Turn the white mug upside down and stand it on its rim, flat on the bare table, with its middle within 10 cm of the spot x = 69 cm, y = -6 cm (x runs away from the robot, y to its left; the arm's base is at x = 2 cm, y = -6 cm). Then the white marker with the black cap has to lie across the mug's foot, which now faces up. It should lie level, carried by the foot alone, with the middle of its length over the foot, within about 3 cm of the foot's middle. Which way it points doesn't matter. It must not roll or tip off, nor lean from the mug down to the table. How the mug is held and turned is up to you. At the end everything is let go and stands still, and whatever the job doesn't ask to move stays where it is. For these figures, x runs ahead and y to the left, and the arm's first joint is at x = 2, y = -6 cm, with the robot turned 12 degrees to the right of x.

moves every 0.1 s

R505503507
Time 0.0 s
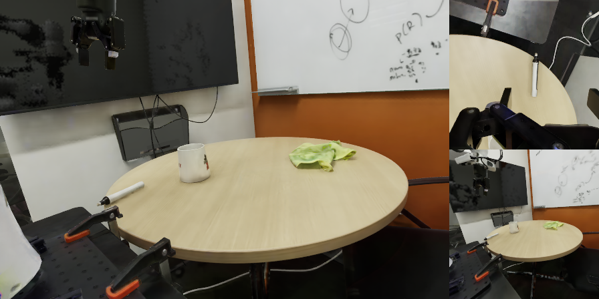C514 R429488405477597500415480549087e397396299

R509505514
R519510528500498499500
R527514540501496498500
R537520554501490496500
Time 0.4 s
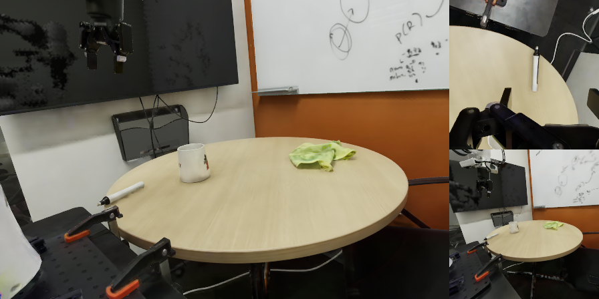C514 R432490411478598501414480547087e401394305

R545526563500486495500
R549531569500482494500
R550534572500480493500
R550537573501478492500
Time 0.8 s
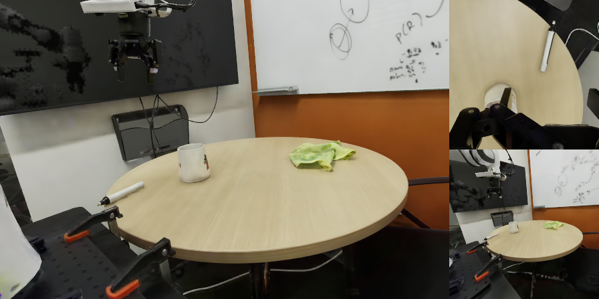C514 R444499429485599500407486533087e411391325

R549539572501477492500
R547542570502475492500
R547544569502475491500
R543544563502477492500
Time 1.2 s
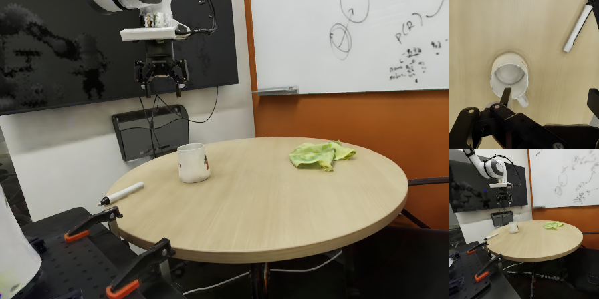C514 R457511447494600499401494510087e423395345

R539543559502479492500
R532537548501485495500
R526530540501489497500
R518518528501494498500
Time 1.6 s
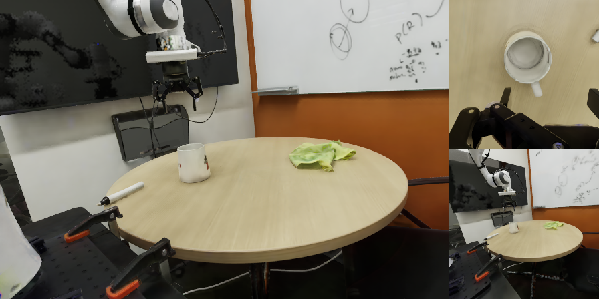C514 R464523458498600499400498496087e430401359

R513507519501496498500
R510500511502497498500
R508496507502498498500
R507496505
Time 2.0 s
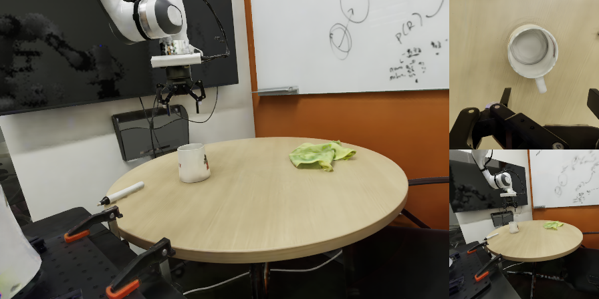C514 R465525461499600499400499494087e432403362

R506497504
R506498503
R504499502
R503500501
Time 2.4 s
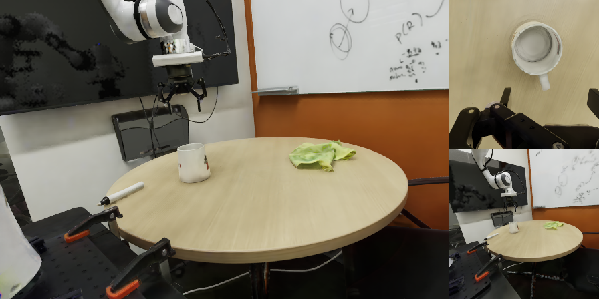C514 R467524462500600500400500493087e432403362

hold
hold
hold
hold
R496503507498499500460
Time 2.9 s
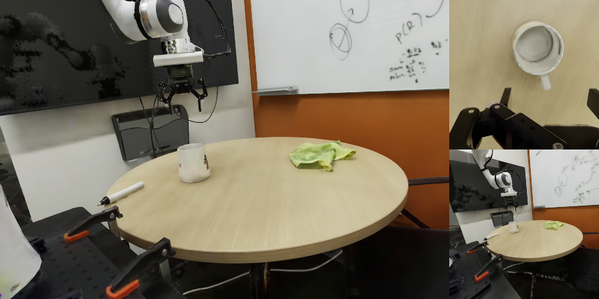C514 R467524462500600500400500493086e432404362

R493506514497499500460
R488512523490495499464
R485517528482493497474
R484524530473489495485
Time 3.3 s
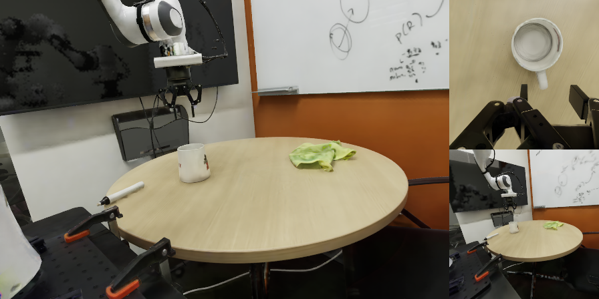C514 R464526466502600491401501485050e433409369

R486530532467487493495
R491538527464486492500
R496545524463486491500
R502556519474490493500
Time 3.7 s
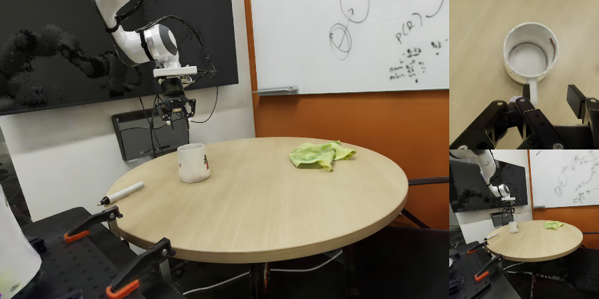C514 R459538469513590457405499469048e433429388

R507559521486494494500
R509552515494497496500
R508545504496499498500
R506532499497499499500
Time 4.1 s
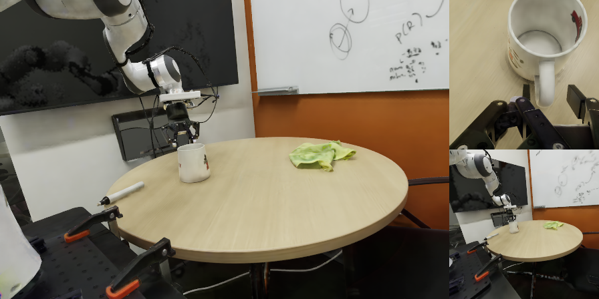C514 R461556471517585450406499466048e432448398

R503523500
R501511502
R500503503
R500498504
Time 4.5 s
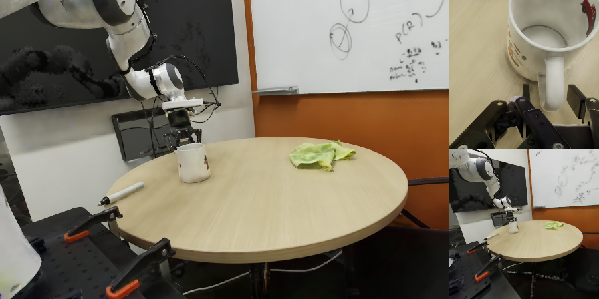C514 R462561471517585450406498466048e433451399

R500497504
R499497503
R499498501
hold
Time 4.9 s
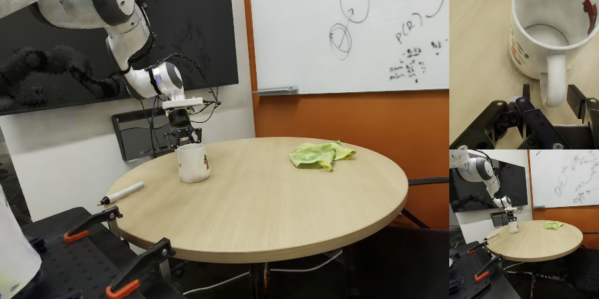C514 R462561472518585450406499465048e432451399

hold
hold
hold
hold
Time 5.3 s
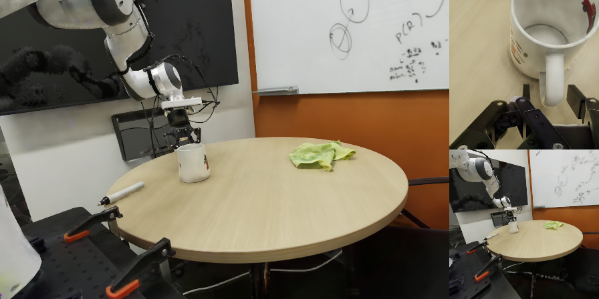C514 R462561472519585450407500464048e431451399

hold
hold
hold
hold
R499500499500501500460
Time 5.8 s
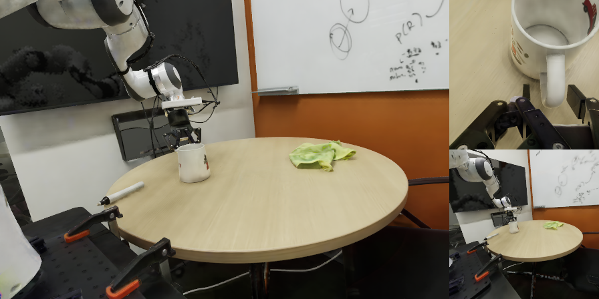C514 R462561472519585450406500465046e431451399

R499500499500501500460
R499500499500501500460
R499500499500501500465
R499500500500501500476
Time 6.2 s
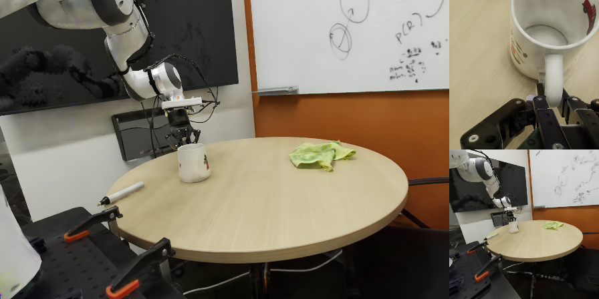C514 R462561472519585450406500465018e431451399

R499500500500501500482
R499500500500501500482
R499500500500501500482
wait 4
R500497499502500501490
R500495498505500502490
R501489496509500504490
R502483493514500505490
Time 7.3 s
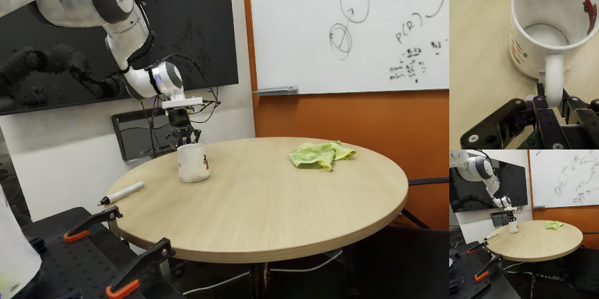C514 R463560472517586452406500466018e432449398

R503475488519499507490
R502469481523499508490
R502465472527498510490
R501462464530496511490
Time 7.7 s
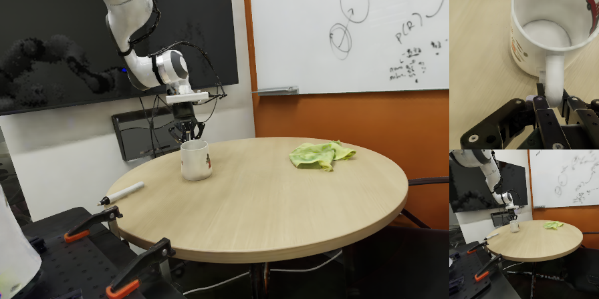C514 R466555473509596473405500468018e438432389

R499459458531493512490
R497457454531490511490
R497455462530486511490
R498452471529482510490
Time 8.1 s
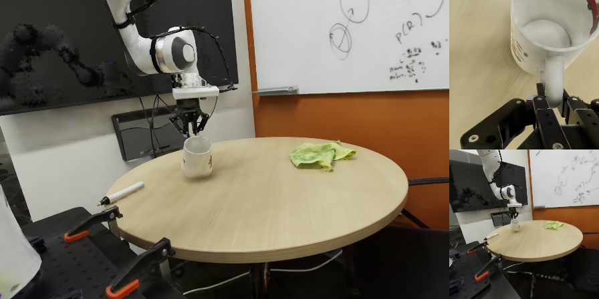C514 R467546468493600504408495462018e443415372

R503455488528480509490
R509459501527479509490
R515468510527480509490
R519477516527481510490
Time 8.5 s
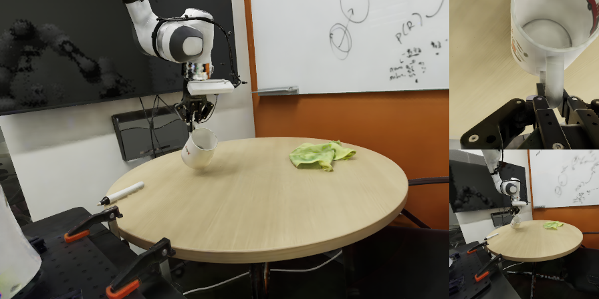C514 R470536469476593527416494446018e451410360

R525485521528484512490
R528491527528487514490
R531498527529491517490
R531503524529493519490
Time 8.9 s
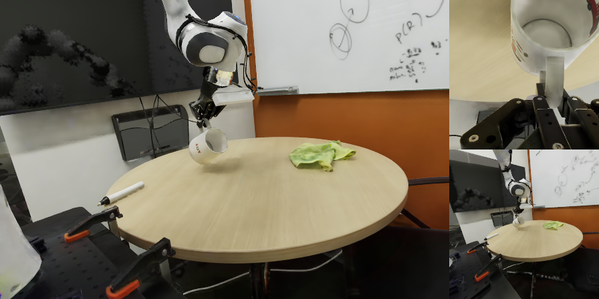C514 R478534473458579546423496437018e465418353

R527510515528496518490
R524515508527497517490
R517514502524498514490
R513511500521498512490
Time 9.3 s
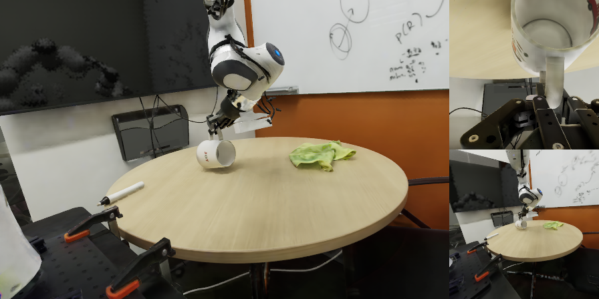C514 R486541472445558561424495435018e482434345

R507507502516498508490
R501509503511498503490
R497507505507498500490
R494506505504497497490
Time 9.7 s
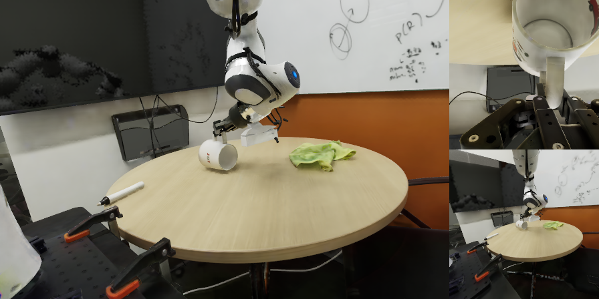C514 R489542472441546567424496436018e487443341

R493505503503497496490
R493504502502497496490
R494504501501497495490
R494504501501497495490
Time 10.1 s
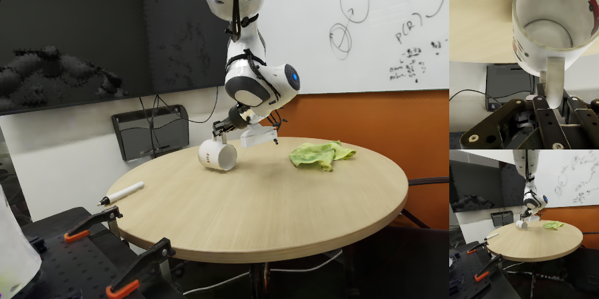C514 R489542473441545567424497435018e488444341

R494504500501498496490
R496504500500499497490
R497504499
R498504498
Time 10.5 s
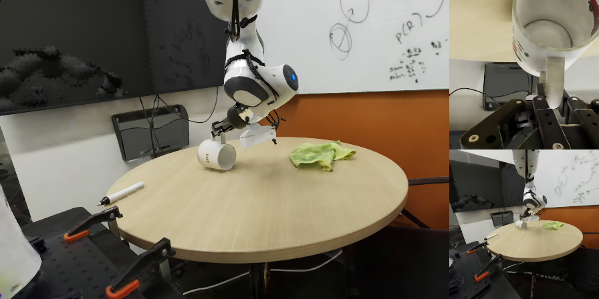C514 R488542473441545567425499434018e488444341

R499504498
R499504498
R499504497
R499504497
R499504496
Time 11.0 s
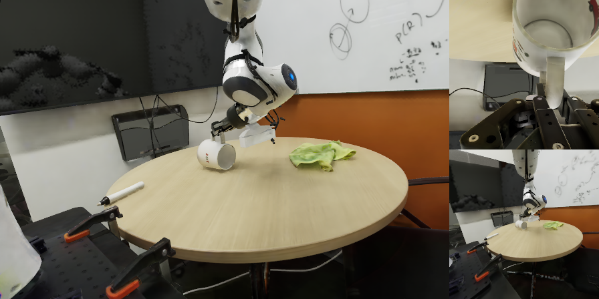C514 R488542474441545567425499434018e488444341

R500504496
R500504496
R500504496
R500502496499499499514
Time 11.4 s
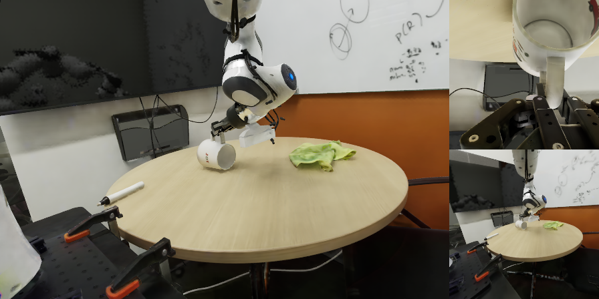C514 R487542474441546567425499434018e488444341

R500500496499499499509
R500500496499499499509
R500497497
R502496497497500498500
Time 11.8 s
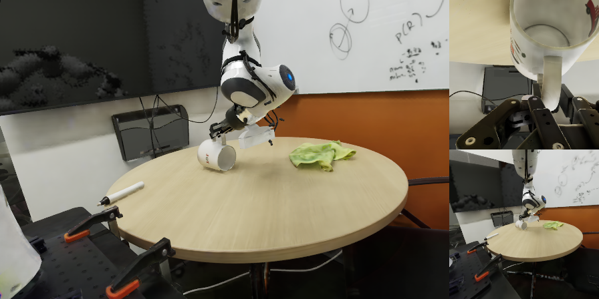C514 R487544473442547566425500434027e487444341

R502496498495500496500
R502498497489500491500
R501499497484500488500
R501499496477500483500
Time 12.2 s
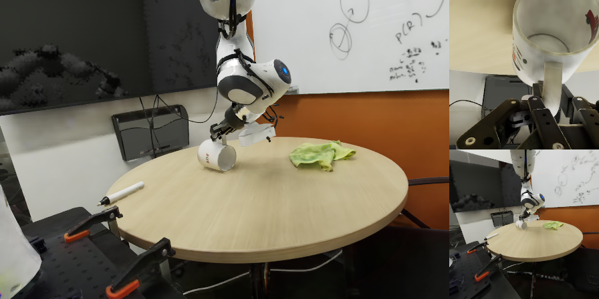C514 R488546473446556563425501434027e485440345

R502497496473500479500
R503494495470501476500
R504491494469502475500
R505490493469503475500
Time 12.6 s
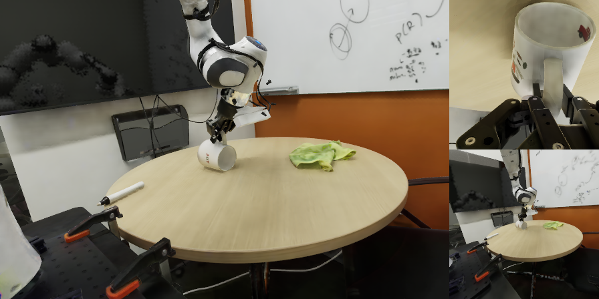C514 R487548474461582542427501432027e472428358

R505491492470503475500
R505491493471504475500
R505493494471504476500
R505493495471504477500
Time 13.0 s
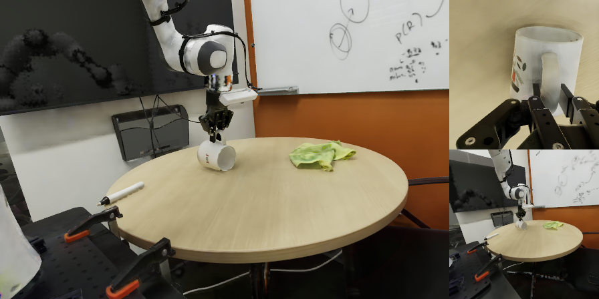C514 R487548472487598517427502431027e455421370

R505494496471504477500
R506494497471505477500
R507495498471505476500
R508496501471506476500
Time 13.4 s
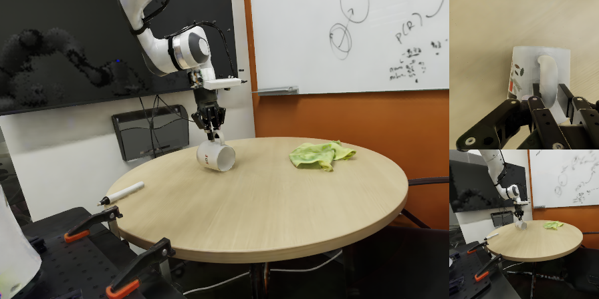C514 R487545470512599488428500431027e443423380

R509498503471506475500
R510499504474505476500
R511500505476505478500
R510501505481505482500
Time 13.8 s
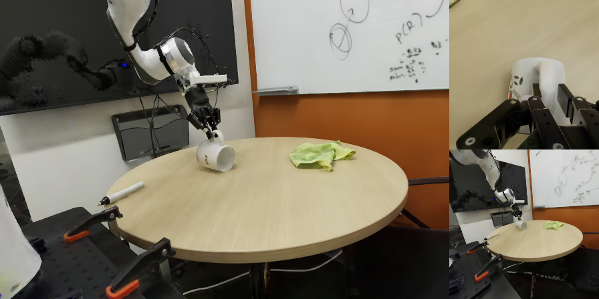C514 R487544470533587464428499431027e434432390

R510501504485505485500
R510501503491505489500
R508499502495505493500
R506498501497505496500
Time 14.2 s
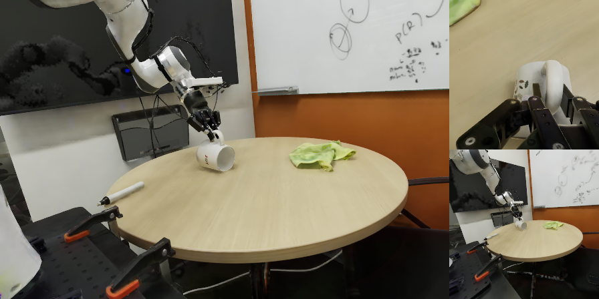C514 R489545471541580457428499431027e431441395

R505496499498505497500
R503496499498505498500
R502497498498505498500
R501499499499504498500
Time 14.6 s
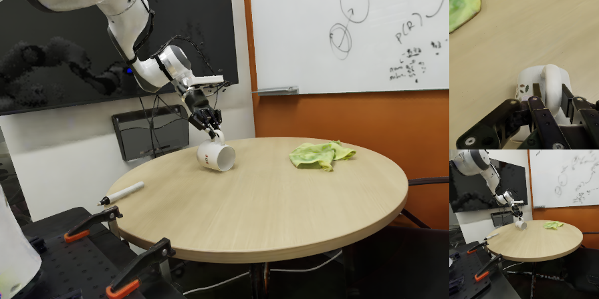C514 R490544471541579455426500433027e432442396

hold
R499502500
hold
hold
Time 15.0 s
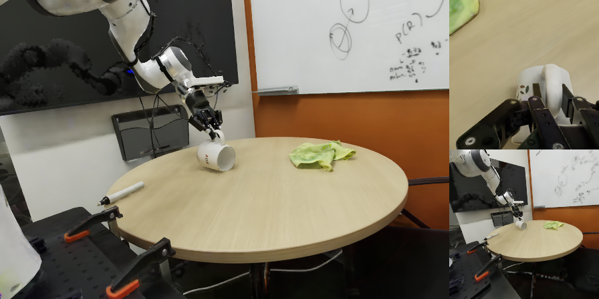C514 R490545471541579454425500434027e432444397

hold
hold
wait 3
R500499499500500501473
R500499499500500501473
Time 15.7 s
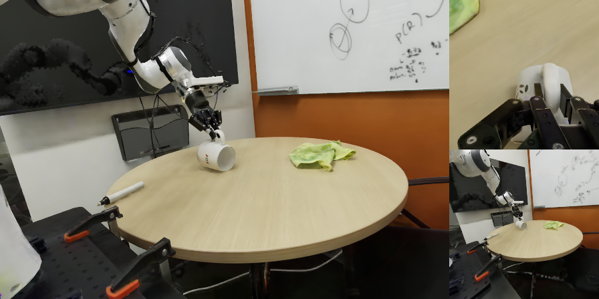C514 R490544471541579454425500434021e432444397

R500499499500500501476
R500499499500500501481
R500499499500500501481
R500499499500500501481
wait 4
R501498497502500502490
R503498495503500504490
R505495492507500507490
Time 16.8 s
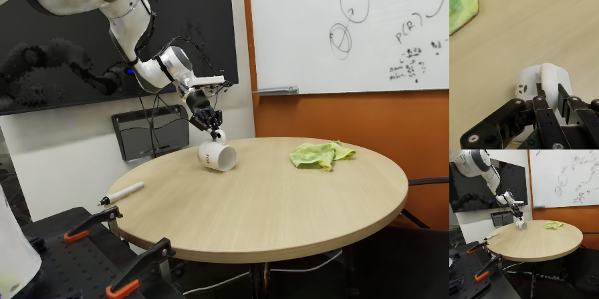C514 R490544471540579454424500435018e433443396

R507493489511499510490
R510493485516499514490
R511493480519499516490
R512495474521499519490
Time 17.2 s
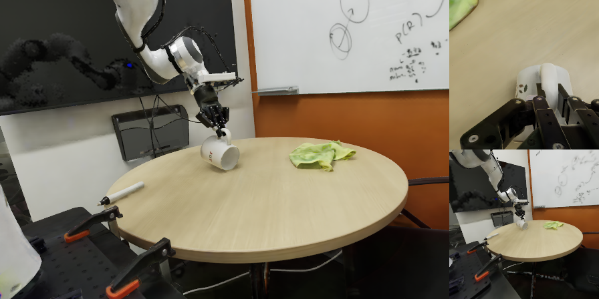C514 R496543468529589466424499435018e439433389

R512497470523499520490
R511501468524499521490
R510503468525499520490
R509507469525499520490
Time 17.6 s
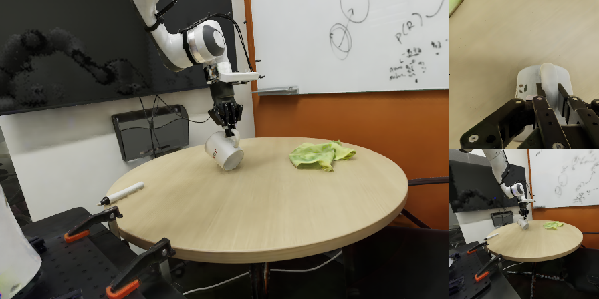C514 R503543461508599488424498435018e448422376

R508509470525499520490
R507512472525499520490
R508514474525499519490
R508517477525499519490
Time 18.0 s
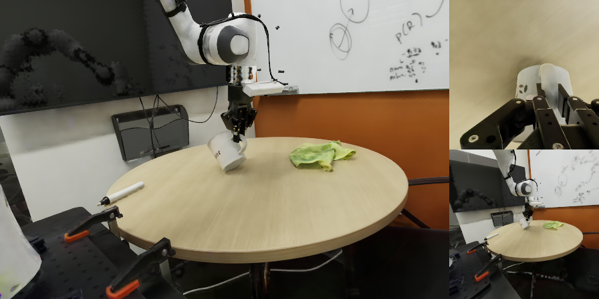C514 R507547453486598513424497435018e459418364

R508518480525499518490
R510521485525500518490
R512523491526500518490
R513525496525501518490
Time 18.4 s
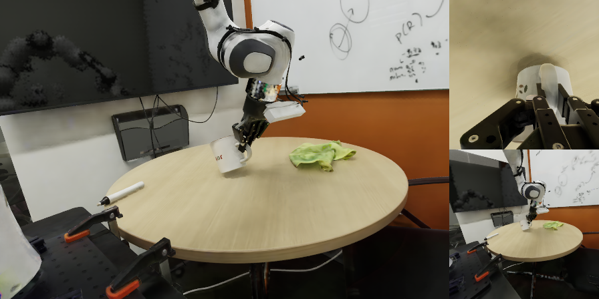C514 R510553445467588534425497434018e471422352

R511526499524501517490
R509525502521500516490
R508524505519500514490
R506520508515500512490
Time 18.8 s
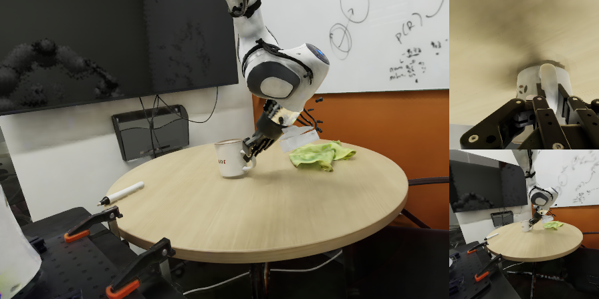C514 R512559441454574550425498434018e481432342

R505516510512500509490
R503511511508500506490
R502507512505501503490
R502505511503501502490
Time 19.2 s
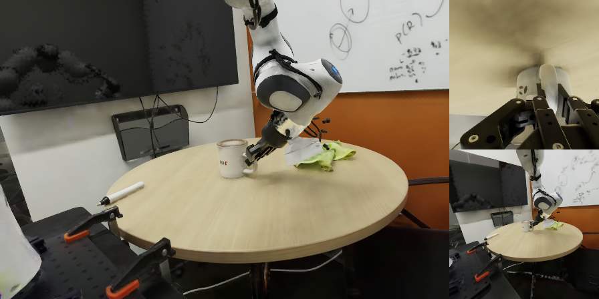C514 R513561442451568554425499434018e485438340

R501504509503501502490
R501504508
R502504507
R501504506
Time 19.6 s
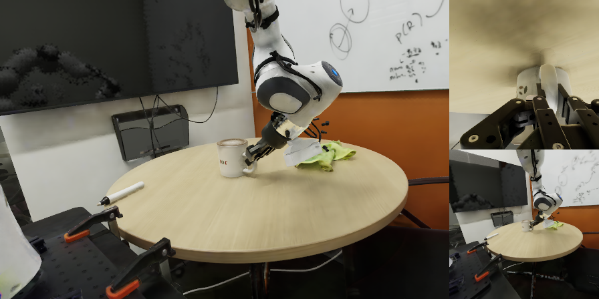C514 R513561443450566556425499434018e486439340

R501503504
R501503502
R500503500
R500503500
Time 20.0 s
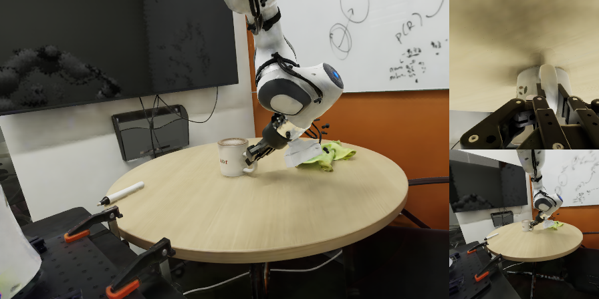C514 R513561444450565557425499434018e486440340

R500503499
R500503499
R500503499
R500503499
R500503499
R500503499
R500503499
R500502499499500499530
R500502499499500499530
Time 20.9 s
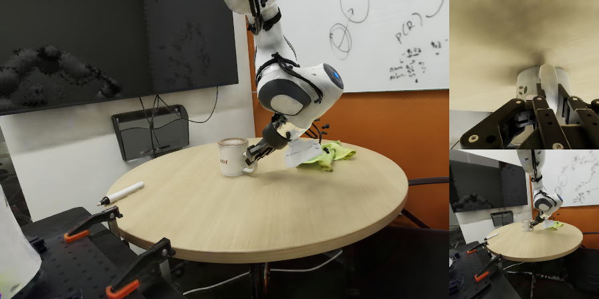C514 R513562444450565557425499434023e486440340

R500502499499500499529
R501500499499500499520
R506492495499500499510
R510486492
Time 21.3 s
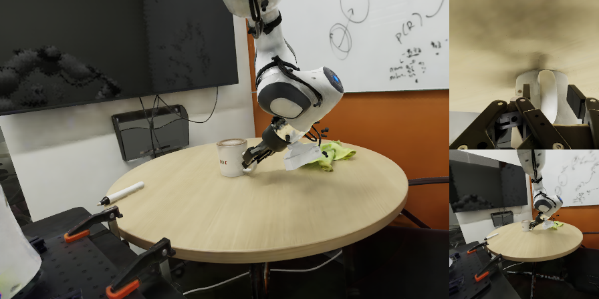C514 R513563444450565557424499434048e487441340

R511471483498501499500
R509457475497502499500
R496450472490510499500
R481448471483519500500
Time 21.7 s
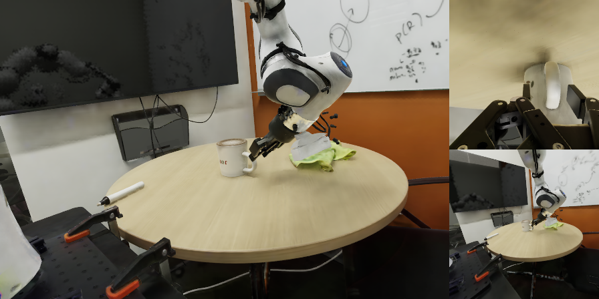C514 R519555441454567558421499439048e484435338

R462454474477526500500
R449462476473529499500
R437469475471531498500
R430473474471532497500
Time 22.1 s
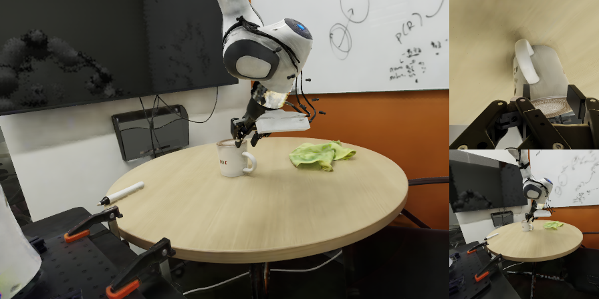C514 R508546440469579553408487464048e470417341

R423475472471533496500
R419477470471533496500
R416479469472533496500
R421481470475531495500
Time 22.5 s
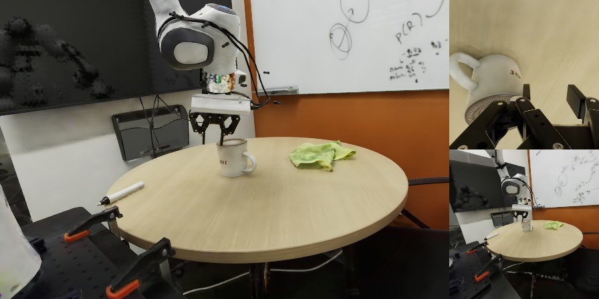C514 R483542438483591537402482497048e448403347

R442483472481524495500
R447486473483522495500
R465489475487517496500
R459492477487519496500
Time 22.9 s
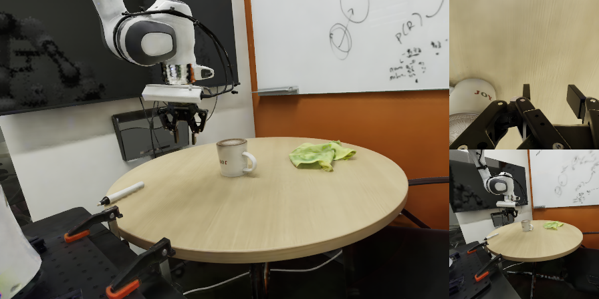C514 R467540435491597524403486518048e433397348

R466493480489516497500
R453494481487518497500
R463493482489515497500
R450493481486518497500
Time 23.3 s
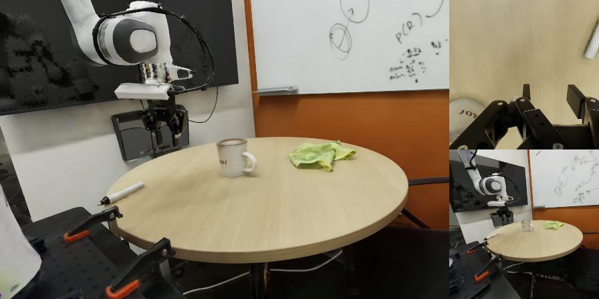C514 R453539435495599515406490533048e427396347

R439493480486519497500
R427494480485520497500
R424494481489515496500
R429495481492511496500
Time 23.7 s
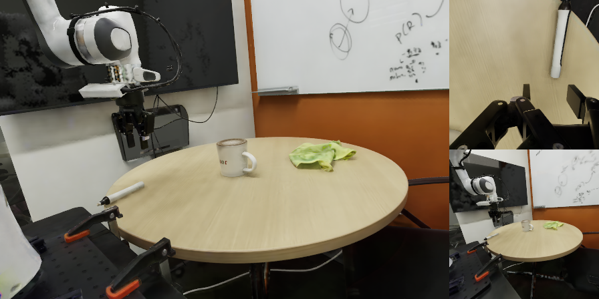C514 R431539434496600504412495548048e421395347

R445496481494508496500
R460497481496505496500
R481497483497504496500
R496497484498503496500
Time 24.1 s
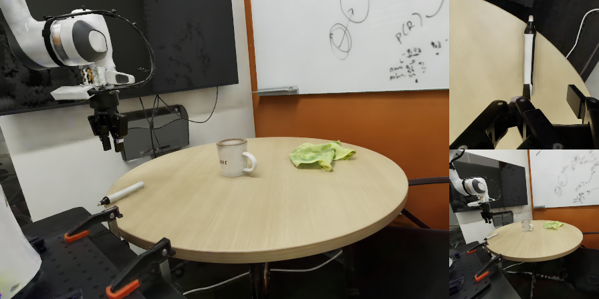C514 R416539432496600502414496550048e417394347

R505497485498503496500
R507496486498503496500
R507496486498503496500
R507496486498502496500
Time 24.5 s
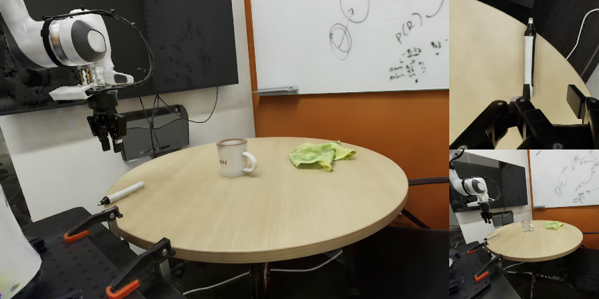C514 R416539431497600501414497551048e417394346

R506496488498502496500
R505497491499501497500
R503498495
R501499498
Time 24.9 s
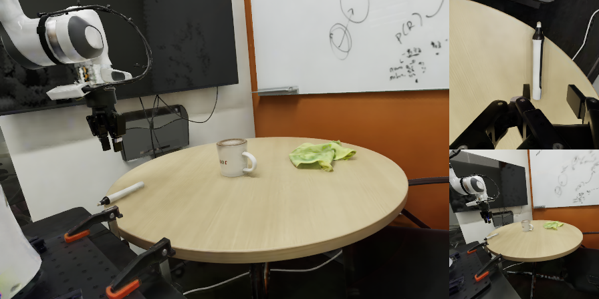C514 R418538428500600500415500553048e415393344

hold
R499501502
R499502502
R499502502
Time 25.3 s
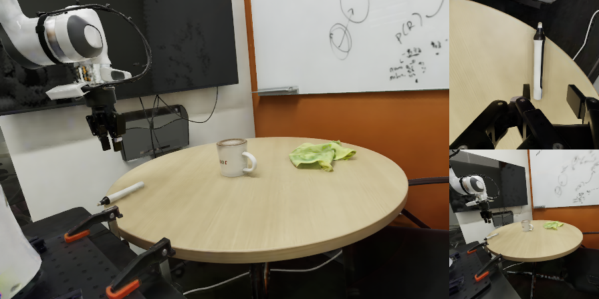C514 R418538428501600500415501552048e415393343

R499502502
R499502502
R499502502
R499502502
R499502502
R499508502
R500514503
R500524504
R500533506
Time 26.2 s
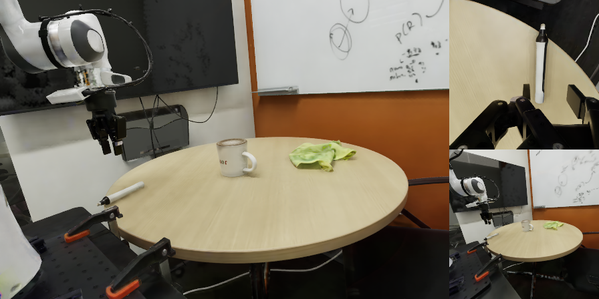C514 R418541428502600499414502552048e417394346

R500544507501499502500
R499553507501499503500
R498558507501499503500
R496559508501500503500
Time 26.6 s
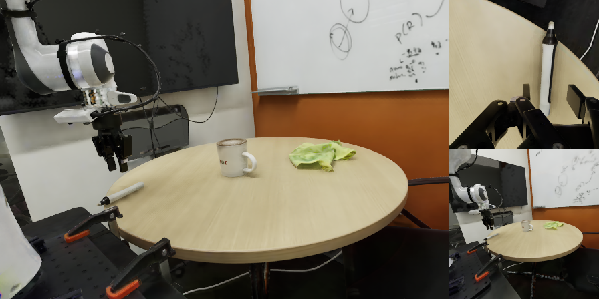C514 R419555427501600499414501550048e425400357

R494553508
R495547508
R496536509
R497527509
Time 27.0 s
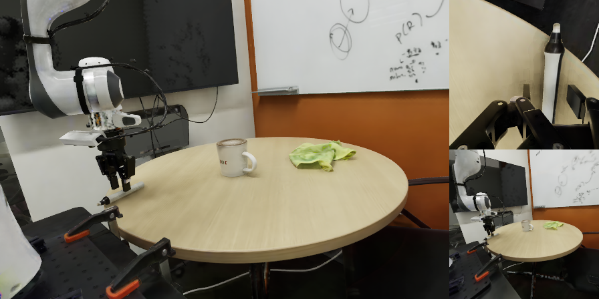C514 R418568427499600499414500551048e429407369

R499516508
R499508507
R500503507
R500501506
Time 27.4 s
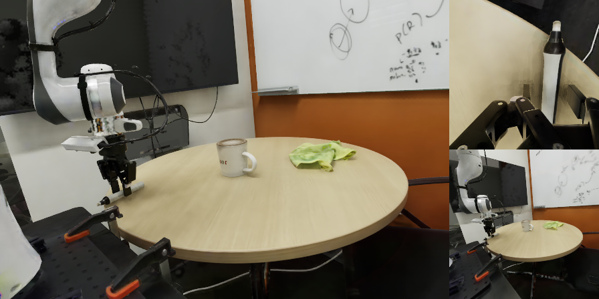C514 R418571428499600499414500551048e430410372

R500501505
R500501504
R500501503
R500501502
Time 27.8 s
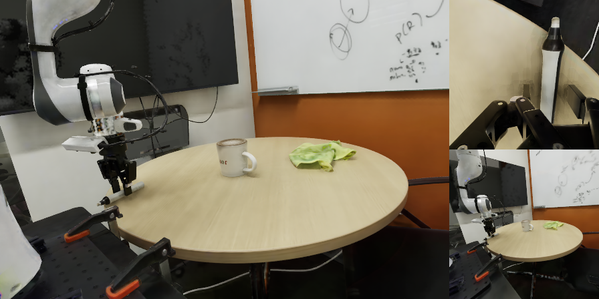C514 R418571429500600500414500551048e429410372

hold
hold
hold
hold
hold
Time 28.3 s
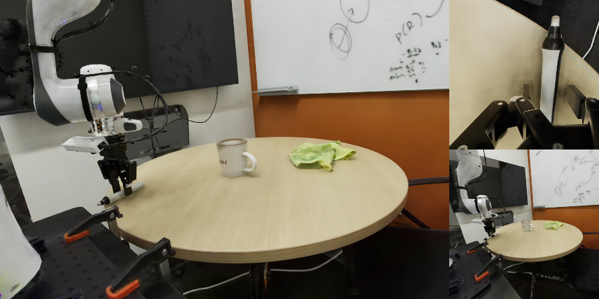C514 R418571429500600500414500551048e428410373

R500500500500500500460
R500500500500500500460
R500500500500500500460
R500500500500500500466
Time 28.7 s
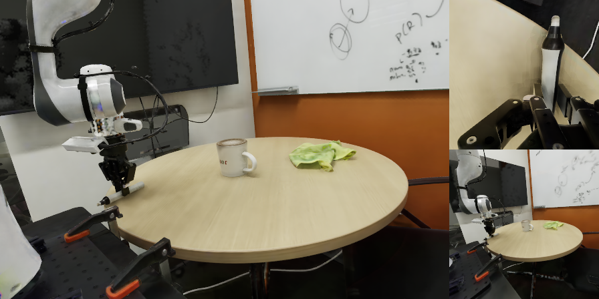C514 R418571429500600500414500551021e428410373

R500500500500500500476
R500500500500500500481
R500500500500500500481
R500500500500500500481
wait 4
R501491500
R501483500
R507465502
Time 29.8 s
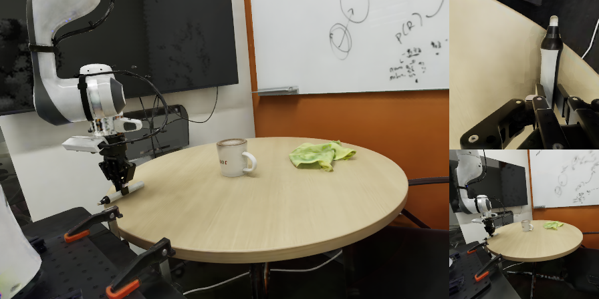C514 R417570430499600501414499551019e429409371

R515449503
R533435504
R547428504
R560433505498498498490
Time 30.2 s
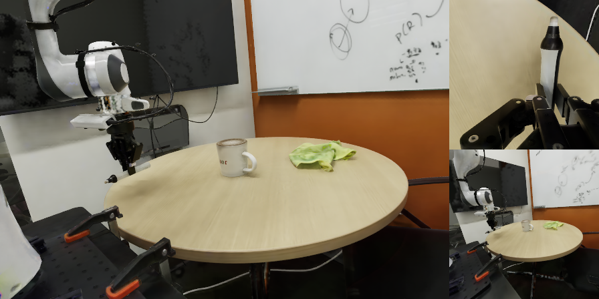C514 R426555435499600502415498552018e430403362

R567440506498498498490
R569452509498498499490
R570461512498498501490
R570470515498498502490
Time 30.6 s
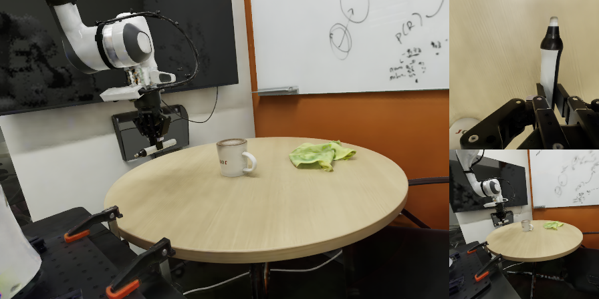C514 R449541440502600502415501552018e431399353

R571476518498498502490
R572483520498498503490
R571490523498498504490
R572497525498498504490
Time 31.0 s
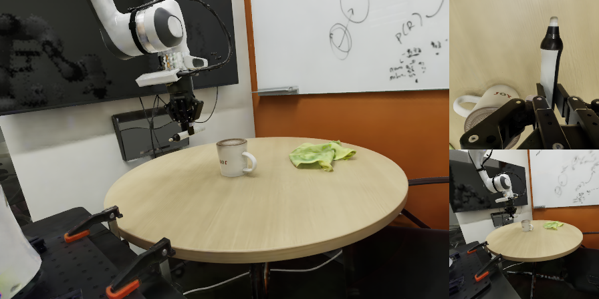C514 R472535445503600502415502553018e437401354

R573501527498498504490
R570504527498497504490
R567506527498497504490
R554507523498497504490
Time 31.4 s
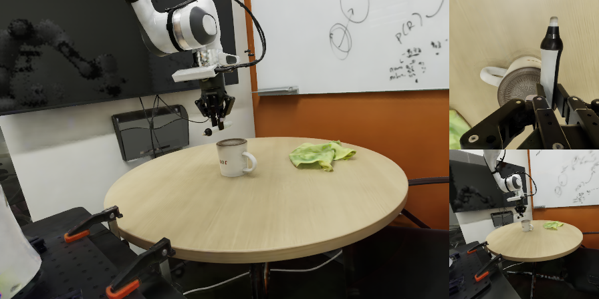C514 R494535452502600501415501553018e447408360

R542507519498497503490
R524505513498497503490
R510502508499497503490
R502499505499497502490
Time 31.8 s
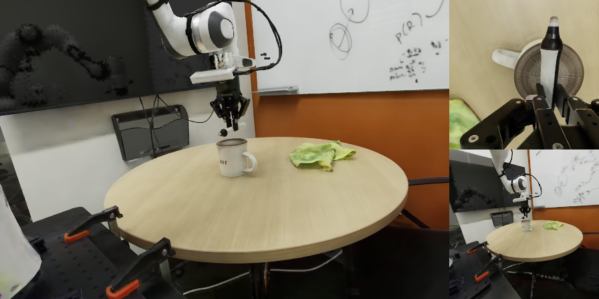C514 R503537456501600501415501553018e453414364

R498496501499497502490
R497496500499497502490
R496496499498497502490
R496496500499497502490
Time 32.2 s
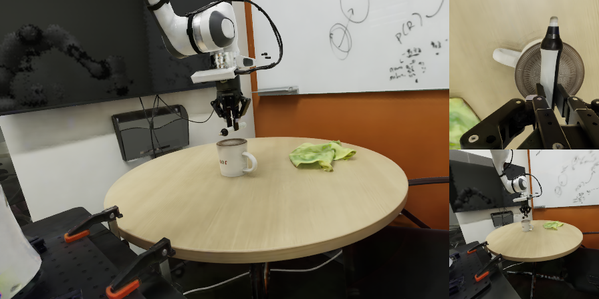C514 R503537456501600500414501552018e453414364

R497497500
R498499500
hold
hold
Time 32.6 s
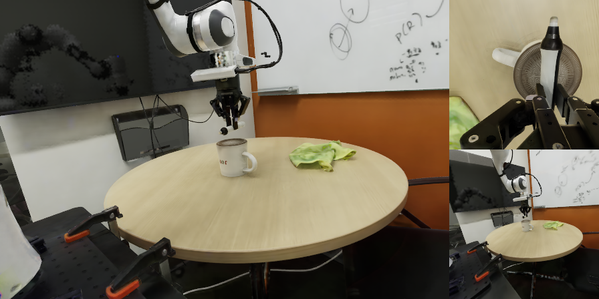C514 R503536456500600500413501550018e453414364

hold
hold
R498500500
R498501500
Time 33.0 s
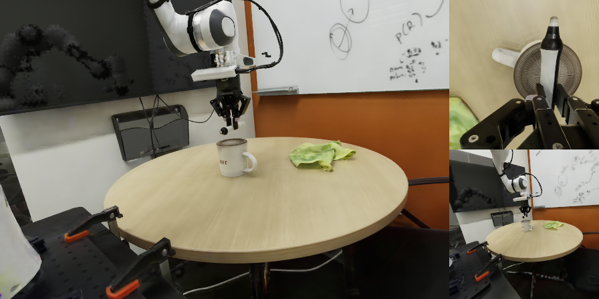C514 R503536456500600500414500550018e453414364

hold
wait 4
R498505500
R496511499
R495519499
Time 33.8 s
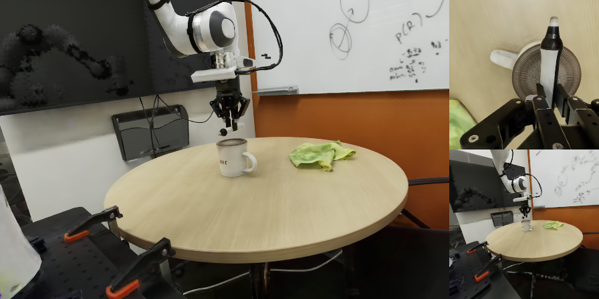C514 R502538456499600499414499550018e454415364

R495524500
R497523501
R499520502
R501512502
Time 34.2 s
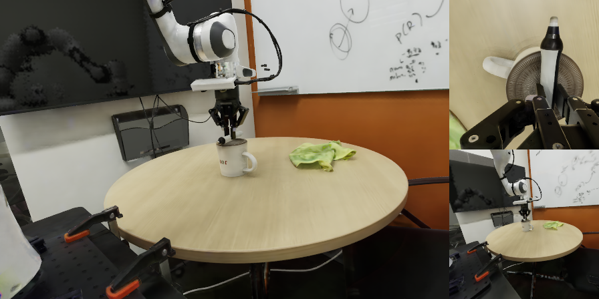C514 R500544455497600499414498550018e455417365

R502506502501501497490
R503502502500501497490
R503502501500500497490
R503502501500501497490
R503502501500501497490
R503502501500501497490
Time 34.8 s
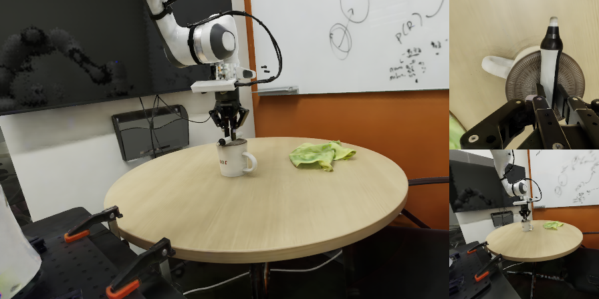C514 R500545456497600500414498550018e455417366

R502502500
hold
hold
hold
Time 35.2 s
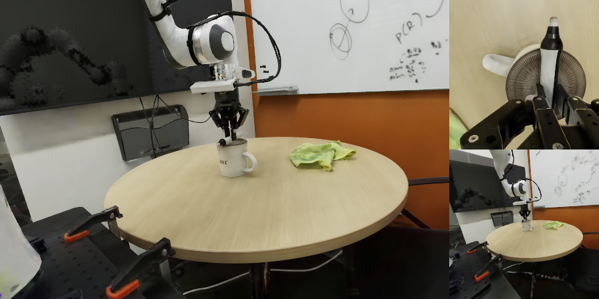C514 R501545456499600500414499551018e455417366

R500501498
R500501498
R500501498
R500501498
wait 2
R500501498500499500530
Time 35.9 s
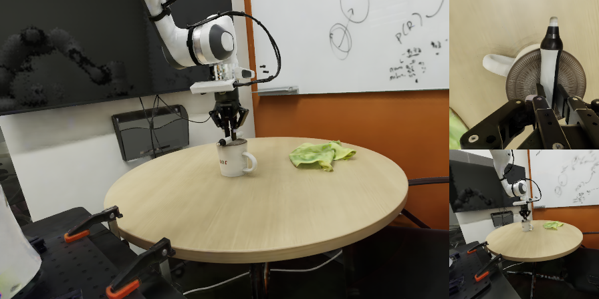C514 R501545456499600500414500551018e455417366

R500501498500499500530
R500501498500499500529
R500498501500499500520
R500488504501499500510
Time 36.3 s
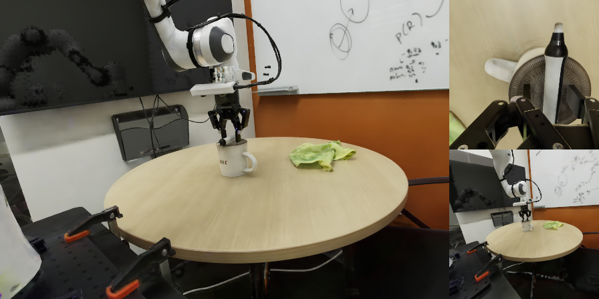C514 R501546455500600499414500551047e455417366

R500481505
R500465505
R499452504
R497437502
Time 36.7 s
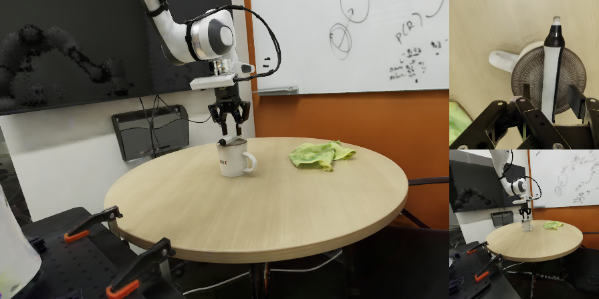C514 R502540456502600501414501551048e453414365

R496428500
R495432499499500503500
R494440499499499504500
R494461499499499504500
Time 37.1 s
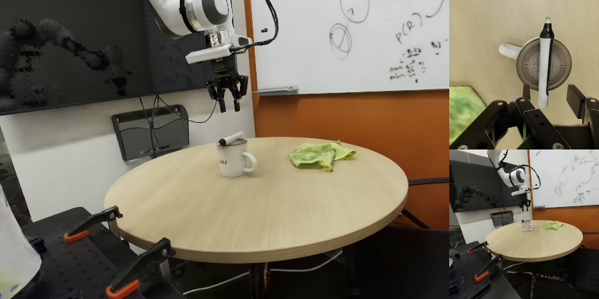C514 R502522456504600500414503551048e447408360

R494478500500499505500
R494490500500499505500
R494495501500499505500
R495495501500499505500
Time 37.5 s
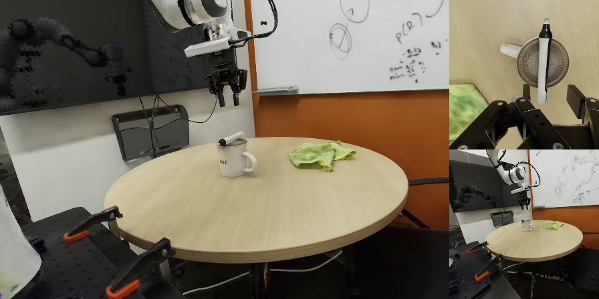C514 R502519456503600500414503551048e446407359

R495495501500499505500
R496495501500499504500
R498495502
R499497502
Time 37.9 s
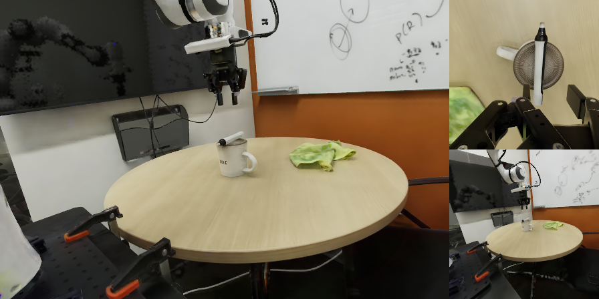C514 R501518455500600500414500551048e447407359

R500499502
hold
R500502501
R500502501
R501502501
R501502501
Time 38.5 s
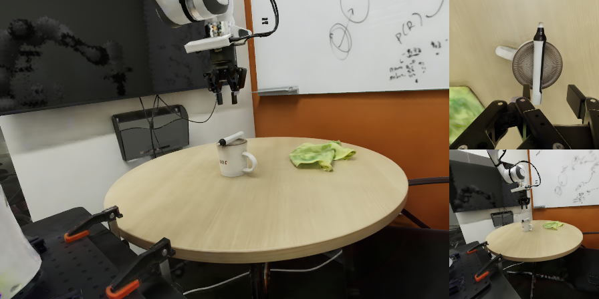C514 R501517456499600500414499551048e447407359

hold
hold
hold
hold
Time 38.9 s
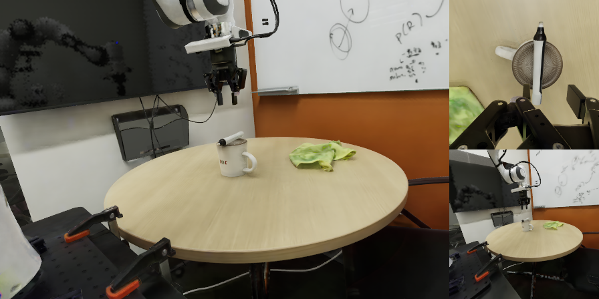C514 R501518456499600500414499551048e447407359

hold
hold
hold
hold
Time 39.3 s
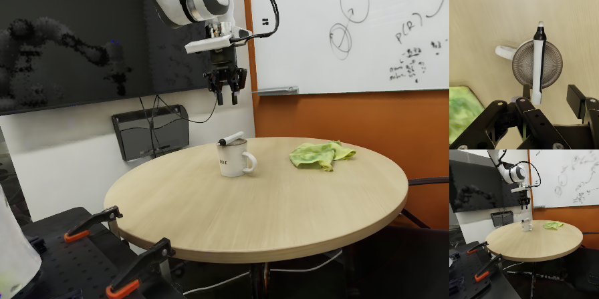C514 R501518456499600500414499551048e447407359

hold
hold
hold
hold
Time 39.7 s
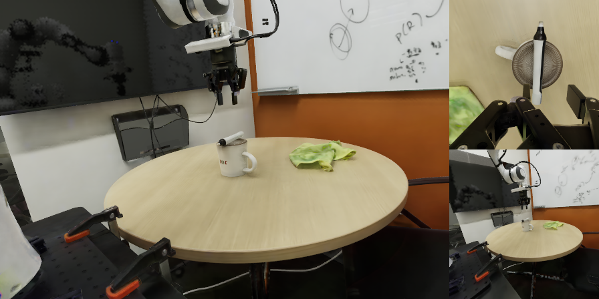C514 R501518456499600500414499551048e447407359

hold
hold
hold
hold
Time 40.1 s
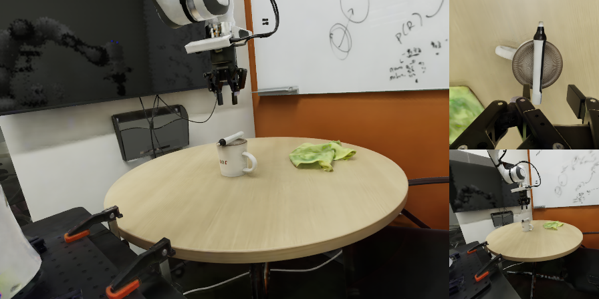C514 R501518456499600500414499551048e447407359

done
